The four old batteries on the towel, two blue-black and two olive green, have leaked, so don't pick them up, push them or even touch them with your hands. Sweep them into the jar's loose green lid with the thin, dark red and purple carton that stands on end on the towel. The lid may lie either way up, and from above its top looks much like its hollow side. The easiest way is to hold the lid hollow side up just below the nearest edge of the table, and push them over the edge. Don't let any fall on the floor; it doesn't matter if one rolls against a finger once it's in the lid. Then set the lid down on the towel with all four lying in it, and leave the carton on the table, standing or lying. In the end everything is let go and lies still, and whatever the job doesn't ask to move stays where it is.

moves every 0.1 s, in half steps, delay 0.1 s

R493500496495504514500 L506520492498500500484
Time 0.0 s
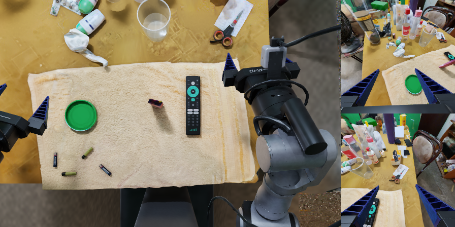C588 R549667297488557581599502513104e558663191 L415665271522556580596501473104e396642153

R487502491492508527500 L512538483496502501483
R484500485486514543493e515496509 L520556472492502500466
R481500480481518554493e522496513 L519566470490502500474
R486496479476518553492 L523570469492504500465
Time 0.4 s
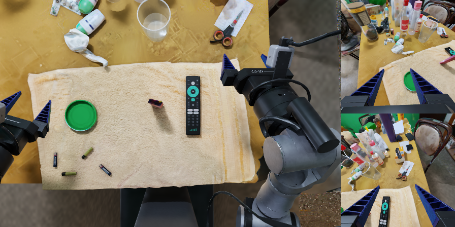C588 R545667294479560577596528504099e558663193 L418674267522559577596502472070e400643150

R483496475473520558495 L521570470492502500476
R483490475471522557493e509496518 L516570475492500500478
R485490473469522555495e524494515 L514566482494502500488
R485490473466520552492 L509564485496500499493
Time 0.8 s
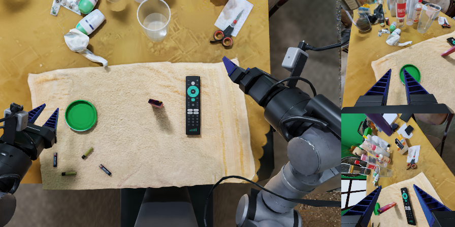C588 R540666288463563568574565481090e558662197 L422688262523563574595501470033e405644146

R480490470461520551494 L504564491
R471488468458520548491e509494520 L504560493
R467488465456520546493e538492505 L502554493
R459494459452520539490 L501530496
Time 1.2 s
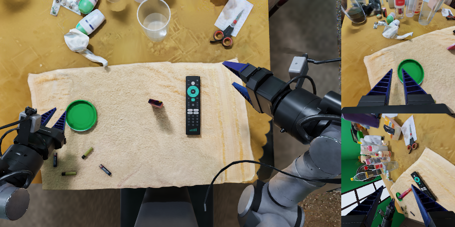C588 R535664282449564558544577454080e559661201 L423699261523564573595501470029e409645145

R450498457447520534493 L500510498
R435500454445518526489e541488506
R429506454441520521492e534488512
R418516454441522513489
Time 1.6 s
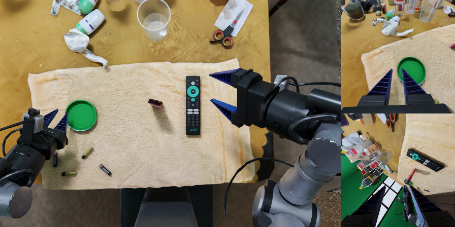C588 R523663272439570538511554417065e567659202 L423702260523564573595500470029e409646145

R411522458441524504492
R411532465447526495500e498486540
R419544473451528487500e495484545
R440542484464524486500
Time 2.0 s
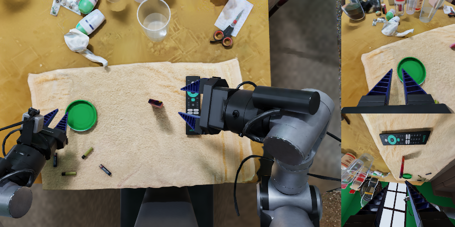C588 R507667265442579520491519402056e567657208 L423702261523564573595500470029e409646145

R461540493476518487500
R479522497488508493500
R493506496e513492509
Re518494506
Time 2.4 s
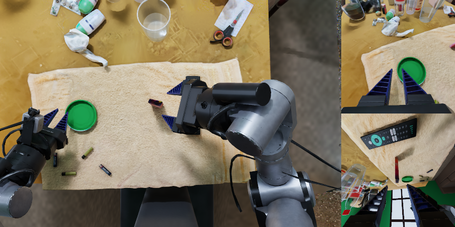C588 R498675263451587511478500402056e563656213 L423702261523564573595500470029e409646145

hold
hold
hold
L502504501
L502508501
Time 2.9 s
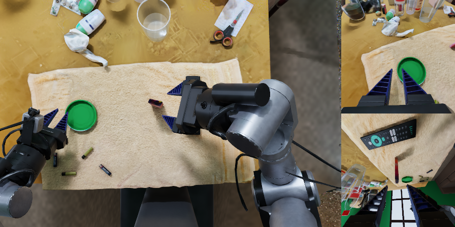C588 R498675263452587511478500402056e565655214 L423703261523564573595500470029e409646145

L501510504
L500508502
L500506502
L501508504
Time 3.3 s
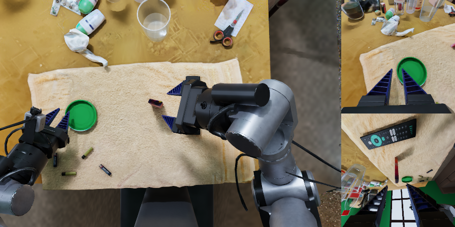C588 R498675263451587511478500402056e565655214 L423704261523564573595500470029e410647146

L501510504
L500508502
L500508502
L501508504
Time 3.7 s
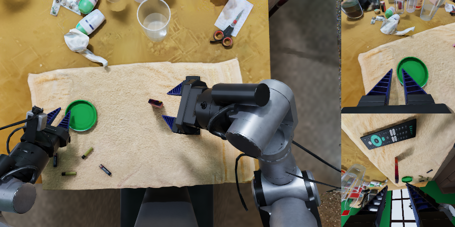C588 R498675263451587511478500402056e565655214 L423706262523564573595500470029e410647147

L501510504
L500508502
L500508502
L500510502
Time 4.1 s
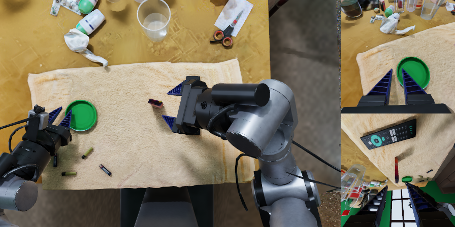C588 R498675263452587511478500402056e565655214 L423707262523564573595500470029e410648147

L500510502
L500508502
L500508502
L500510500
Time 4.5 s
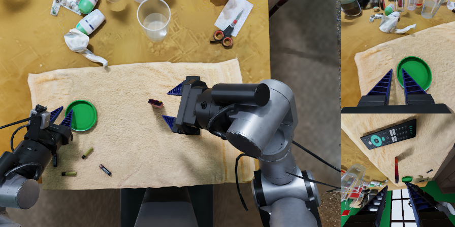C588 R498675263452587511478500402056e565655214 L424709263523564573595500470029e411649148

L500510500
L500506500
L502506500
L500508500
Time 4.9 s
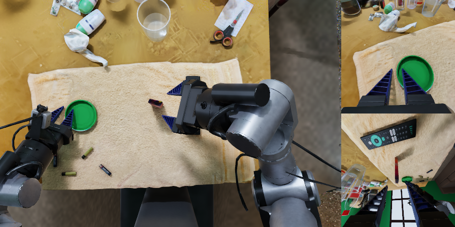C588 R498675263452587511478500402056e565655214 L424711263523564573595500470029e411649148

L500510500
L500514498
L500500500
L500500500500500500500
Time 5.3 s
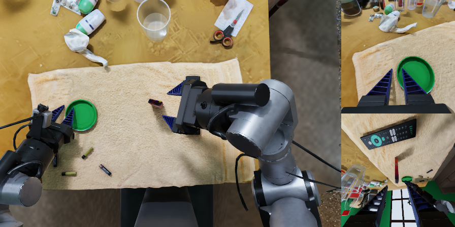C588 R498675263452587511478500402056e565655214 L424711264523563574595501470029e411649149

hold
hold
L500502498
L500502498
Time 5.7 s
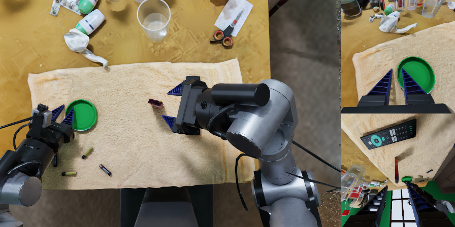C588 R498675263452587511478500402056e565655213 L424711264523563574595501470029e411649149

R495520503500502500500 L499500494498500500472
R491542506 L500498490496500499472
R486554503498502500487e521502484 L499496494498500500486
R480554503498502500487e525496492 L498498499
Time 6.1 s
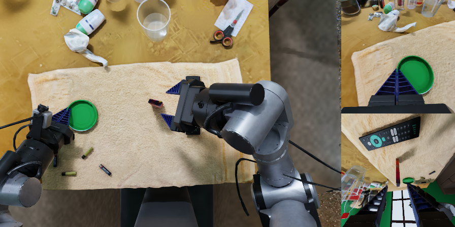C588 R496680264451586513477501403053e566656212 L424711263523564573595500470004e411649148

R482550502498502499484 L497474497
R480544501498500499490 L499448494
R485524500498500500461e511494503 L504436466502498500497
R495508497498500500465e523488509 L512440433
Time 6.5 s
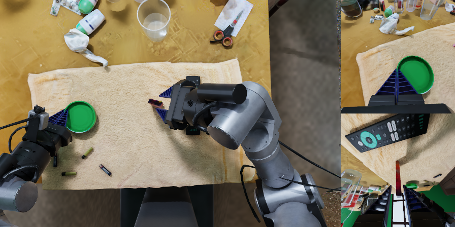C588 R492689265451586512476500403027e568656210 L424705261523564573595500470004e412646145

R504502501501500498481 L520464400500494500497
R502502500500500500493 L526482388500492502497
R502502500500500500493 L529496379498492500497
R502502500500500500493 L530498381500492498497
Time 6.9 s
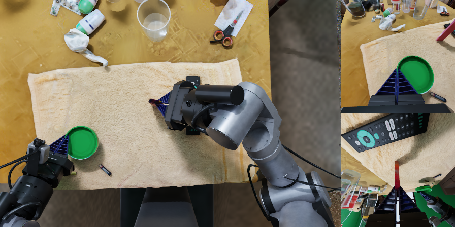C588 R492689265451586512476500403007e571654212 L428699240519564574597501474004e419631127

R500486500504492499493e516486515 L528504382500488498497
R500468498508484500493e522480523 L526510382498488499497
R495464497521470501493 L526516382496486499497
R492474492527458501493 L525520385496484499497
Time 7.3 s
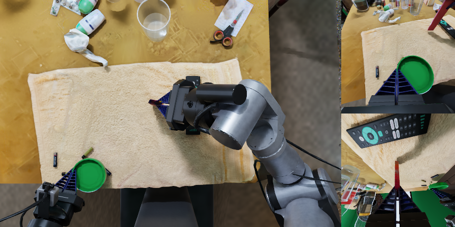C588 R492685265450586512486505401007e573652214 L434699216513564576598501482004e424608116

R494482491523462500493 L528522388498484499497
R495486495516470500493 L526524388498486500497
R495492497509486502493 L522520408498488499497
L517516430498492499497
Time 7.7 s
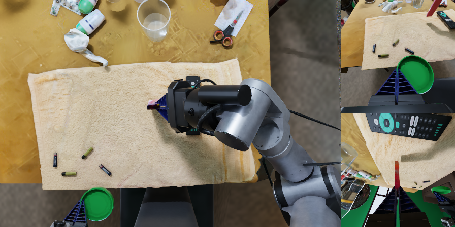C588 R491682263447584512510520402007e576650216 L438703194504564577600501494004e420597116

L508506465
L501502489
hold
hold
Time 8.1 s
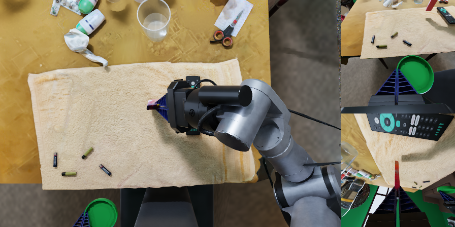C588 R491682263447584512510520403007e576650216 L440705187503565576600500496004e420596116

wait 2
R497502495508486500493 L500522502
R493504487516472500493 L500546502
R488508476525458502493 L502562501500498500497
R482510469533446502493 L502568501
R479512464538442503493 L503568505500498500497
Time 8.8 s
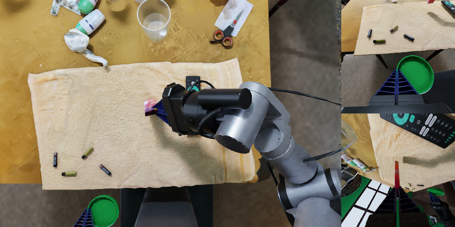C588 R489683260443581511534536413007e579649215 L440714188502565576600500497004e422605116

R476512461540442504493 L504566509
R478516460540442502493 L504540526
R476516461542442504493 L502516541
R476514463543444506493e502508485 L498502548
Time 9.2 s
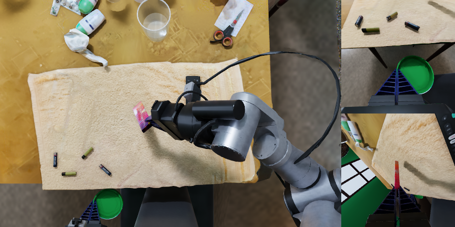C588 R484685252436576509564560452007e581648213 L441725191502565576600500498004e424616118

R478516460542444504493e500508485 L498498548
R474514461545446505493 L497498530
R474514461547446507493 L499498513
R478518462547446507493
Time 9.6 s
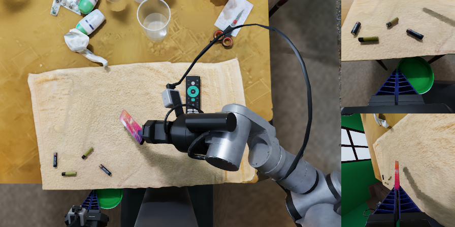C588 R479688245430571506571570505007e582649211 L440725198502565576600500498004e427618118

R479518464547446507493
R479518464547448507493
R479518466549450508493
R480520468550452510493e503502489
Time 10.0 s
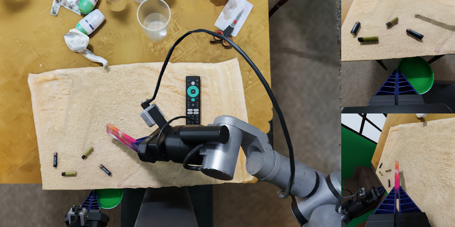C588 R474691238425566502557564551007e584648210 L441725198502565576600500498004e427618118

R480520468550452510493e502504491
R482524468550452510493
R483524471552454510493
R485528473552456510493
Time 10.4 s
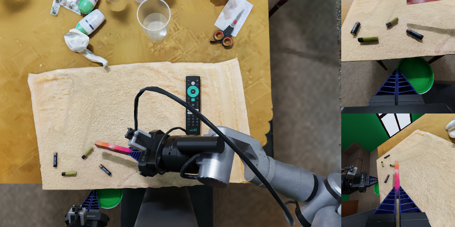C588 R469695231419558498521534592007e586648209 L441725198501565576600500498004e427618118

R485528475550458512493
R491532482535470508493
R493534487522482505493
R496520493511492501493
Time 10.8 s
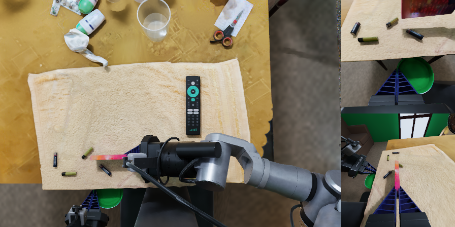C588 R467701227416553494494503600007e586647210 L441725198501565576600500498004e427618118

R497506495
R498498499
hold
hold
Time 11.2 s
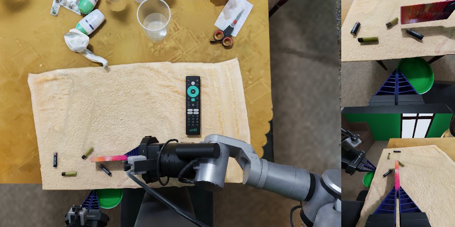C588 R466703226416553493492500600008e586647210 L441725198501565576600500498004e427618118

hold
R498504500
R498510500
R498510500
R500510498
R500512498
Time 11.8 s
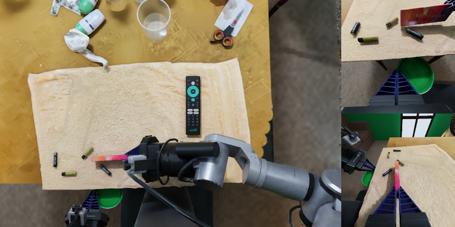C588 R466704226416554493492500600008e585647210 L441725198501565576600500498004e427618118

R498510499
R500512498
R501516498
R500500500
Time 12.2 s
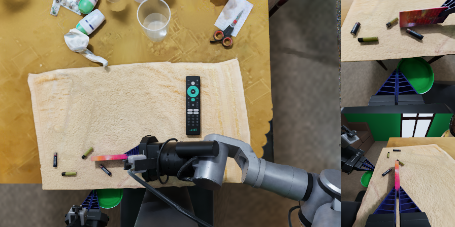C588 R466706227415553494492500600008e585648210 L441725198501565576600500498004e427618118

R500500500
hold
hold
hold
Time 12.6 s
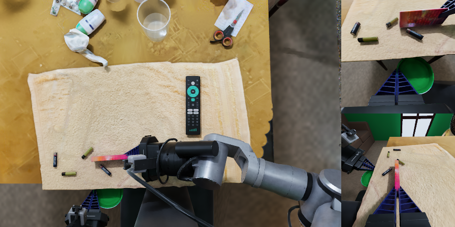C588 R466706226416553493492500600008e585648210 L441725198501565576600500498004e427618118

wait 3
R500496500500500502493
R500490500
R501492481
R501496463500498502493
R500500451
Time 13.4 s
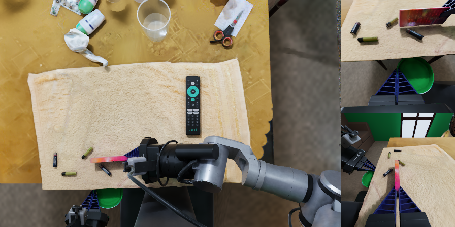C588 R466705224415553493492499600008e585648208 L441725198501565576600500498004e427618118

R500500451
R499498449
R499496449
R499496449498496500493
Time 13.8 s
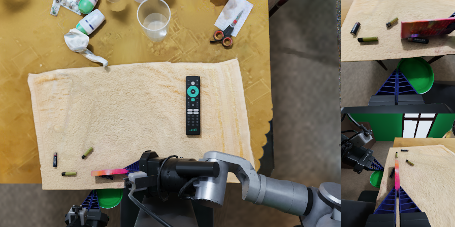C588 R466706215415552493491499600008e587650201 L441725198501565576600500498004e427618118

R498496449
R498498451500492500493
R498496449498486500493
R497494472499492502493
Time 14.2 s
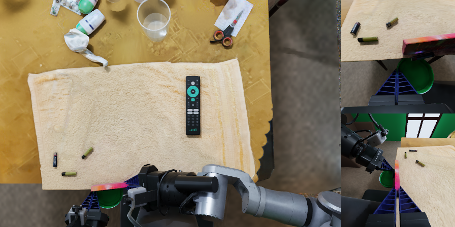C588 R466706206416553490488499599008e587651197 L441725198501565576600500498004e427618118

R500494492
R497478511
R492460525
R477470566 L487500497500494500497
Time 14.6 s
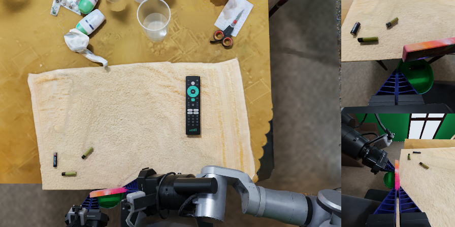C588 R465703204416552486484500599008e587651199 L441725198501565576600500498004e427618118

R464486596502504501493e463504557 L474500494500488500497
R463496616504506499493e455502561 L467500490500486500497
R465498614 L466502488500486500497
R466500612502504500493 L467502490500486500497
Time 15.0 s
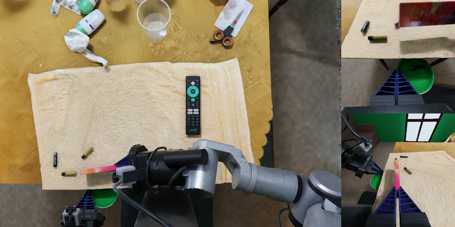C588 R459700222415552488486500599008e580650210 L436725198496564577600500506004e428618118

R467500605502506500493 L468502489498486500497
R480518561 L482500492498492500497
R492536525 L495500495
R499528502
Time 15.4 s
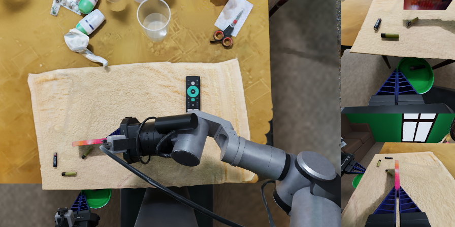C588 R453703239415552490488499599008e572649220 L431725196490564576599500513004e429617117

R500506500
R498496499
R498496499
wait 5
R502500483 L501500504
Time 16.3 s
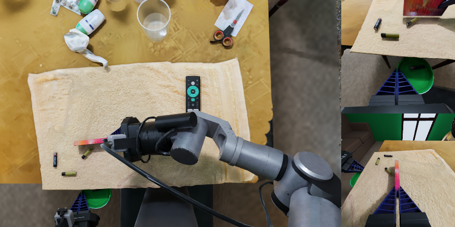C588 R453705239415552490488500599008e571650219 L431725196490565576599500513004e429617117

R505500464500498500493 L500500508
R508502449500494500493 L501500512
R508502449500492500493 L501498514
R509502446500492500493 L501498512
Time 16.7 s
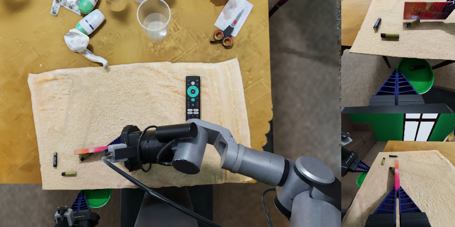C588 R454705231415552489486499599008e573651216 L431725197490565575599500513004e430617117

R510502448500492500493 L500498508
R507504447 L501500506
R507504447 L501500506
R509504444498502499493 L501500504
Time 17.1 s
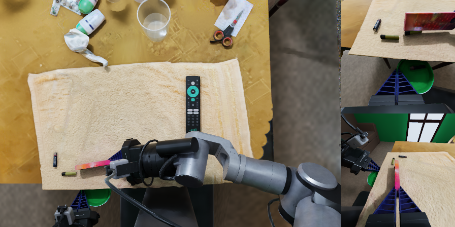C588 R455704221415551486482499598008e576652212 L431725198490565575599500513004e431618117

R509504444 L500500502
R508506442500502498493
R509506444
R509506444
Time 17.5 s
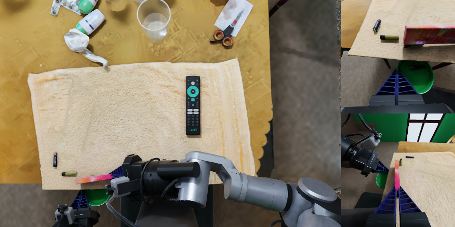C588 R455704211415551488485498599008e578655203 L431725198490565576599500513004e431618117

R508506449497496497493
R506504467
R503498489 Le488500503
R498482507 Le488500503
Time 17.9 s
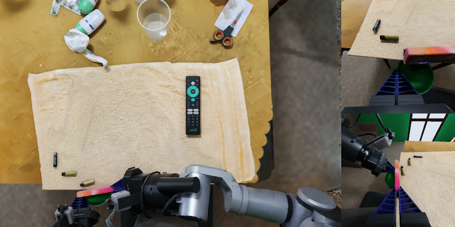C588 R456705203416552486483500599008e578656198 L431725198490565576599500513004e430618117

R490468517 L504498501
R459472550502506501493 L485498498
R437490571502512501493e436520518 L467500494
R437502576502512500493e431518519 L455500495
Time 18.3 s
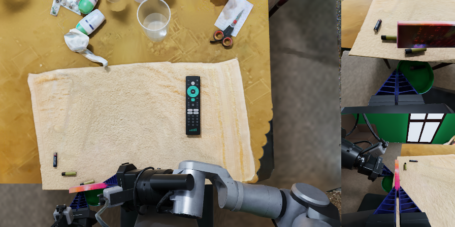C588 R450700209415552488486500599008e573657201 L429725198490565576599499513004e428618118

R441508570500510498493 L455500495
R467524541500506498493 L455500493
R491540515 L455502493
R500530500 L455502493
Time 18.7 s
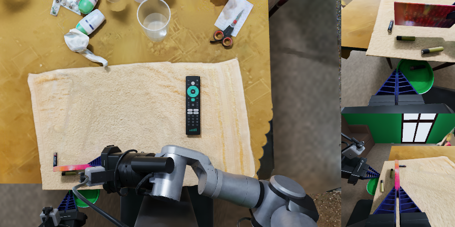C588 R441703220415552493492500600008e563659204 L420725197490565576599499513004e420616119

R500510498 L455502495
L474502496
L489500499
hold
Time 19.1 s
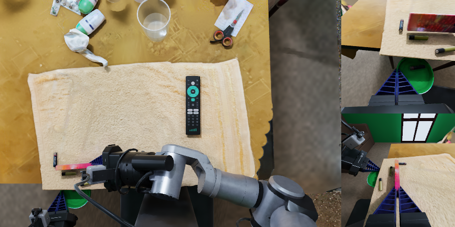C588 R441705220415552493492500600008e562659204 L414725196490565576599500513004e415615120

hold
hold
hold
hold
hold
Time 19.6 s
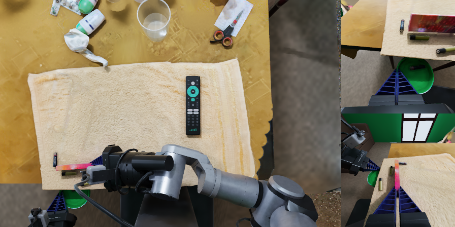C588 R441705220415552493492500600008e562659204 L414725196490565576599500513004e415615121

hold
R521500501 L515500502
R541502500501500498493 L528500503
R554506503 L536500503
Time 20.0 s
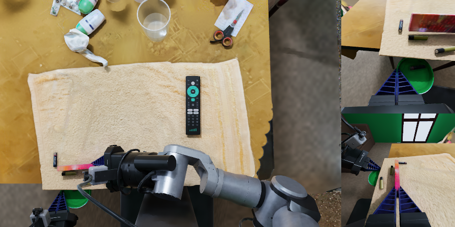C588 R443705220415552493492500600008e565659204 L415725197490564576599501513004e416616120

R555500505 L535500501
R547500505500498500493 L535500501
R535498501 L535500501
R521498493502496500493 L535500501
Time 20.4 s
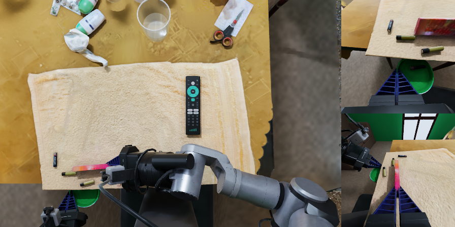C588 R453706219416553492491500600008e573656203 L422725197490564576599500513004e421617119

R510500481 L535500501
R500500469500496500493 L521500501
R499502463498494500493 L506500500
R497500462
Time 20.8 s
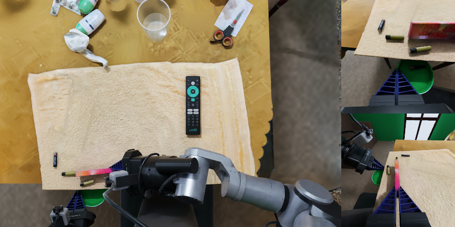C588 R455705216416553491488499599008e576656202 L428725198490564576599500513004e426617118

R495500462500496498493
R494500460500494498493
R495498462500494500493
R497500464500494500493
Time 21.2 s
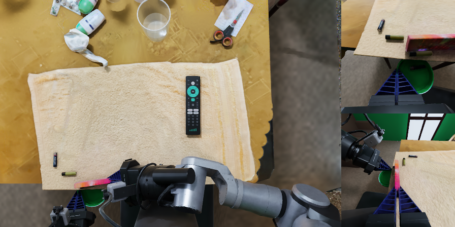C588 R454706208416553487484499599008e575657199 L428725198490565576599500513004e426617118

R497500464498492500493
R499500480
R499500496
hold
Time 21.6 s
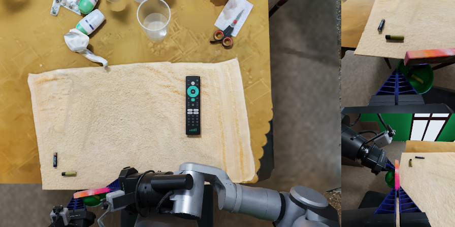C588 R453706202417553483480500598008e575657198 L428725198490565576599500513004e426617118

hold
hold
R494484510 L482500494
R488468517502502500493 L465500490
R467472548502510501493 L454502489
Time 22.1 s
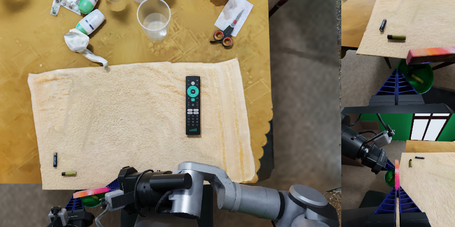C588 R453704203417554483480500598008e573657199 L426725197490565576599500513004e424617118

R452488572500514500493 L454502489
R450500579500514500493 L454500489
R454504573500514500493 L454500491
R474520544500510498493 L472500495
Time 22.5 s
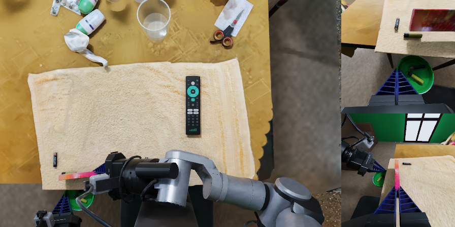C588 R443701216416553491489500599008e565659203 L416725194490565576599500513004e417615120

R490532519 L491502498
R499524504
R500506500
R498498482
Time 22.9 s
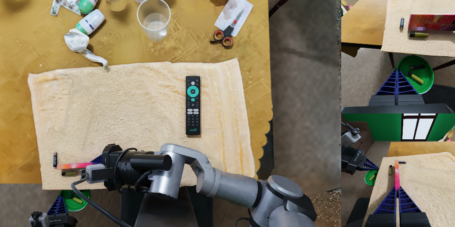C588 R441706220416554493492500600008e561660204 L414725194490565576599500513004e414615121

R499498463
R498500451500494502493
R498500451500492502493e505500495
R499500455500494500493
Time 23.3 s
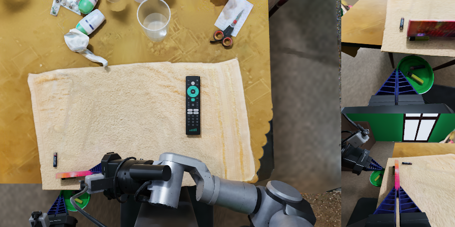C588 R440705214416553492490499600008e562660201 L414725194490565576599500513004e414615121

R497500455
R495500454498490500493
R492498452498484500493
R495500479502492500493
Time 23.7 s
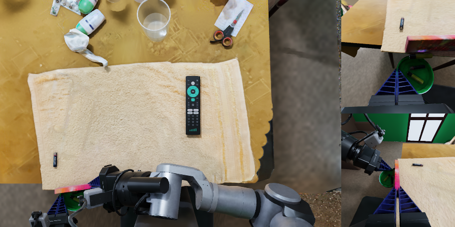C588 R440705204416553486483500599008e562661199 L414725194490565576599500513004e414615121

R499502494
hold
hold
hold
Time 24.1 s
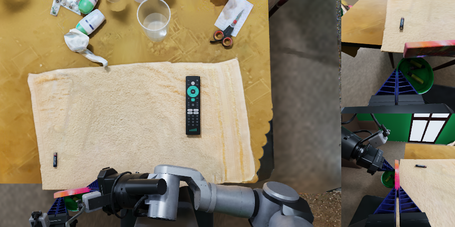C588 R439706202417553485481499598008e561661200 L414725194490565576599500513004e414615121

hold
R497482511 L491500506
R492466525 L481500513
R477472566 L476498518
R470490592 L478498518
R469498613 L486498512
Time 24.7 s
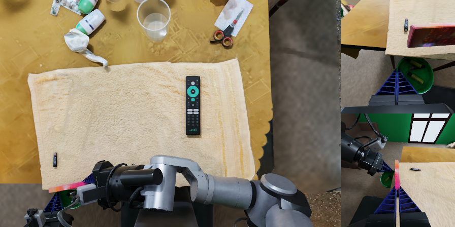C588 R437701207417553483481500598008e559660205 L411725196490565575599500513004e412615121

R468498611 L495500505
R469500607e460462572
R471502600e459460566
R485518564
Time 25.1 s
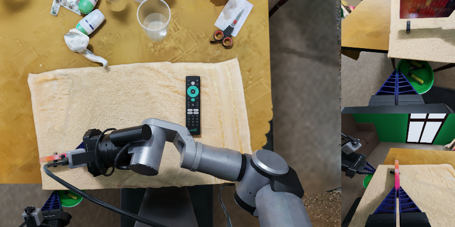C588 R430701231417553484481500598008e550653220 L409725197490565576599500513004e412615122

R493534529
R500526506
R500508500e500496506
R500498482500490500493e498486517
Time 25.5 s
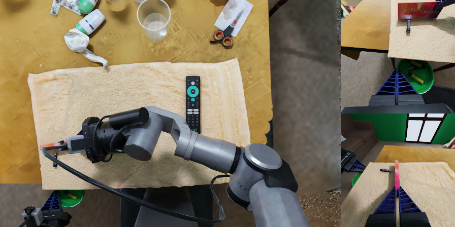C588 R428705237417553485481499598008e546651224 L409725197490565576599500513004e412615122

R504500466500478498493
R508504459500482498493
R505502453500488500493
R508502449500496500493e518496506
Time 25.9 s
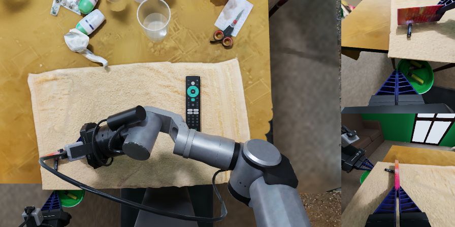C588 R428705230419553475470500596008e546649226 L409725197490565576599500513004e412615122

R511502452500504500493e525500502
R510500448502506500493
R507498447500510500493
R507498445500510500493
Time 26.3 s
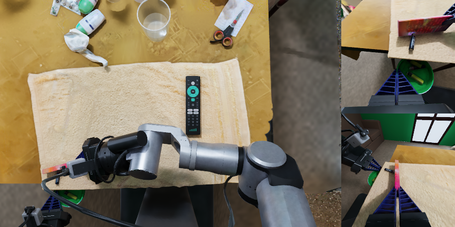C588 R430706220419554479474499597008e550651223 L409725197490565576599500513004e412615122

R507498447498512500493
R507498445498508500493
R507500447498504500493
R506500449
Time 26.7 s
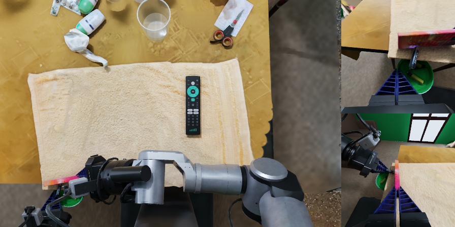C588 R431706209417554485481499598008e554657214 L409725197490565576599500513004e412615122

R504500451500498500493
R503500472e502502493
R502498491
R500500502
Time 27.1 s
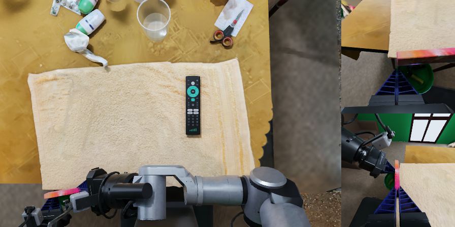C588 R432706202417554484481500598008e555659209 L409725197490565576599500513004e412615122

hold
hold
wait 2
R504488517 L501500479
R509476535 L501502456
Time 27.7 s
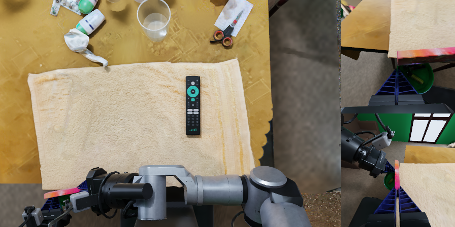C588 R432705202417554484480500598008e556658210 L409725197490564576599500513004e411615122

R534474562500506500493 L500506436
R554478575500512500493 L500504434
R573490579502520501493 L502474452504500501497
R581494575500522502493 L503444472509500502497
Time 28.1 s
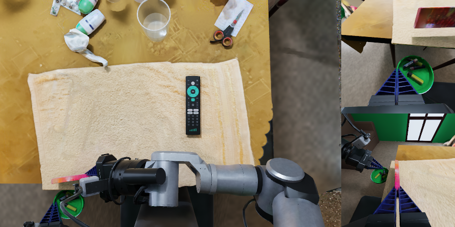C588 R441701215416554489487499599008e564655214 L409724187490563577599500513004e409612122

R586500571498522500493 L503426489511500501497
R583496574500524502493 L504420499512500499497
R568504557500520502493 L504424516515506500497
R552508545500514502493 L503430528516510504497
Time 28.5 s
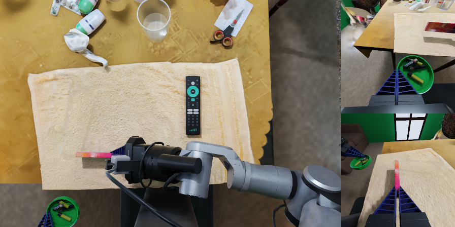C588 R458701230415553503503499600008e579651211 L410709186490556582599500513004e407603121

R529520524500508500493 L502454551516516506497
R511532510 L504478567516522506497
R500522500498500500521 L503488580518526508497
R500508498498500500521 L503494578516526508497
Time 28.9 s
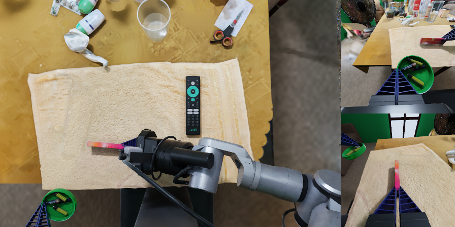C588 R463705234415553507508499600010e583649209 L411701197499546589600503500004e402601124

R500502500500500500536 L501496576516524508497
R500500500500500500524 L502496576516526508497e472536528
R500496500500500500534 L501502570506524507497
R500494500500500500523 L498510566495518505497
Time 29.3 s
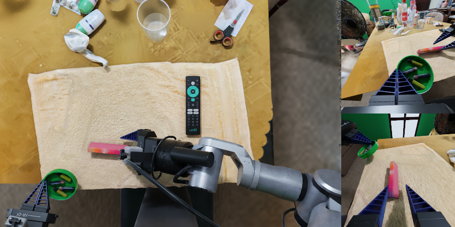C588 R463706234415552507508500600054e583649210 L412700213514536592598510482004e396608130

R510472500500500500519 L503522553475510500497
R518452500500500500509 L501536537456504497497
R522424513502500500509 L504528526458504496497
R523406527502500500505 L503520522467502498497
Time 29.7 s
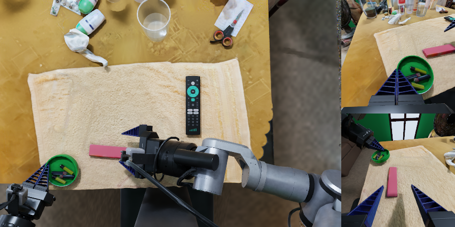C588 R465698234415553507508500600080e586647210 L411706223519556581597504474004e390607135

R515416533 L501510512483500498497
R510436531e509478520 L500498508
R506468517e504492507
R502490508
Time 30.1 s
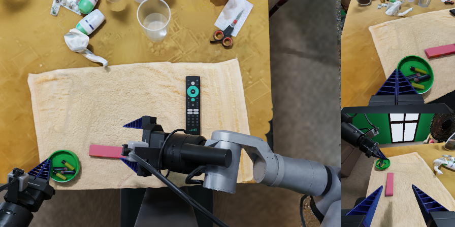C588 R468683239415552507508500600083e590641215 L412708225520564574596500474004e390608135

hold
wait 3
L500504500
L500510500
L500512500
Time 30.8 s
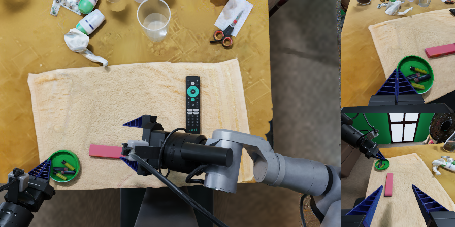C588 R468683239415552507508499600083e590641215 L412709225520564574596500474004e390608135

L500512500
L498508500500500500514
L498502500500500500508
L496500501500500502510
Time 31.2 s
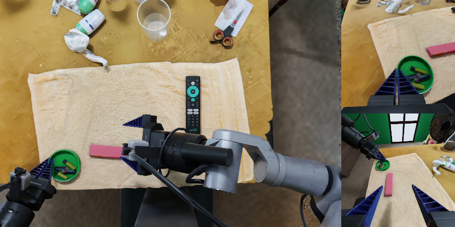C588 R468683240415552507508499600083e590641215 L411711225521564574596500474010e390609136

L496498501500500502505
L497478497
L498458492
L490436478498502500507
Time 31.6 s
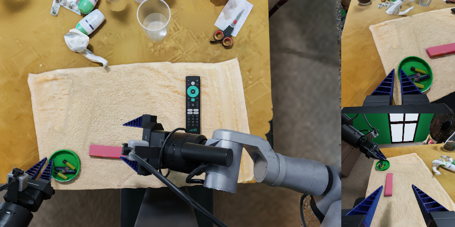C588 R468683240415552507508499600083e590641215 L411708225520564574597500474017e390606135

L483424463498502500507
L483436459500500500510
L486452462500500500507
L492476477
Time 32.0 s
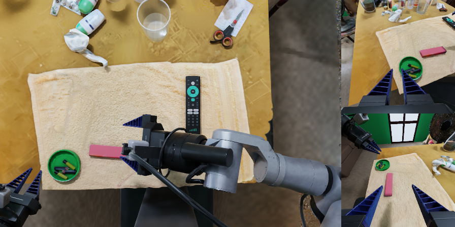C588 R468683240415552507508499600083e590641215 L407694218520564574596500474028e387589137

L498494492
hold
hold
hold
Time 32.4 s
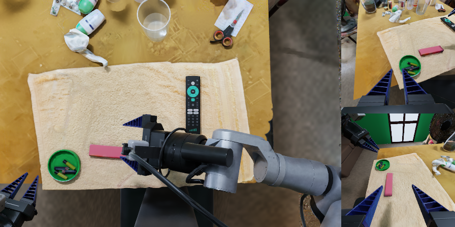C588 R468683240415552507508499600083e590641215 L407692216520564574596500473030e387584139

hold
hold
hold
hold
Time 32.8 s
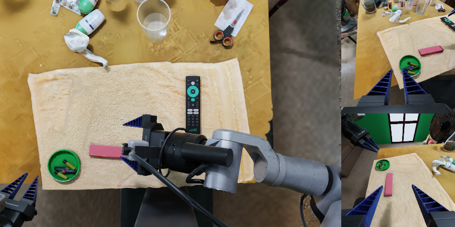C588 R468683240415552507508499600083e590641215 L407692216520564574596500473030e387584139

hold
hold
hold
hold
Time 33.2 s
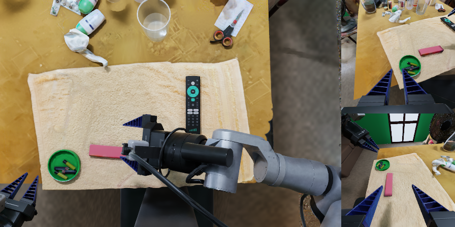C588 R468683240415552507508499600083e590641215 L407692216520564574596500473030e387584139

hold
hold
hold
hold
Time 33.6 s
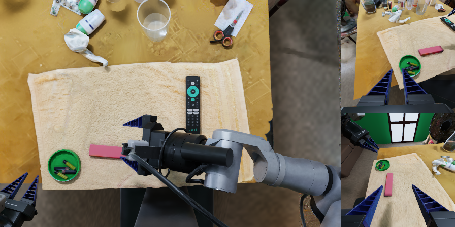C588 R468683240415552507508499600083e590641215 L407692216520564574596500473030e387584139

done
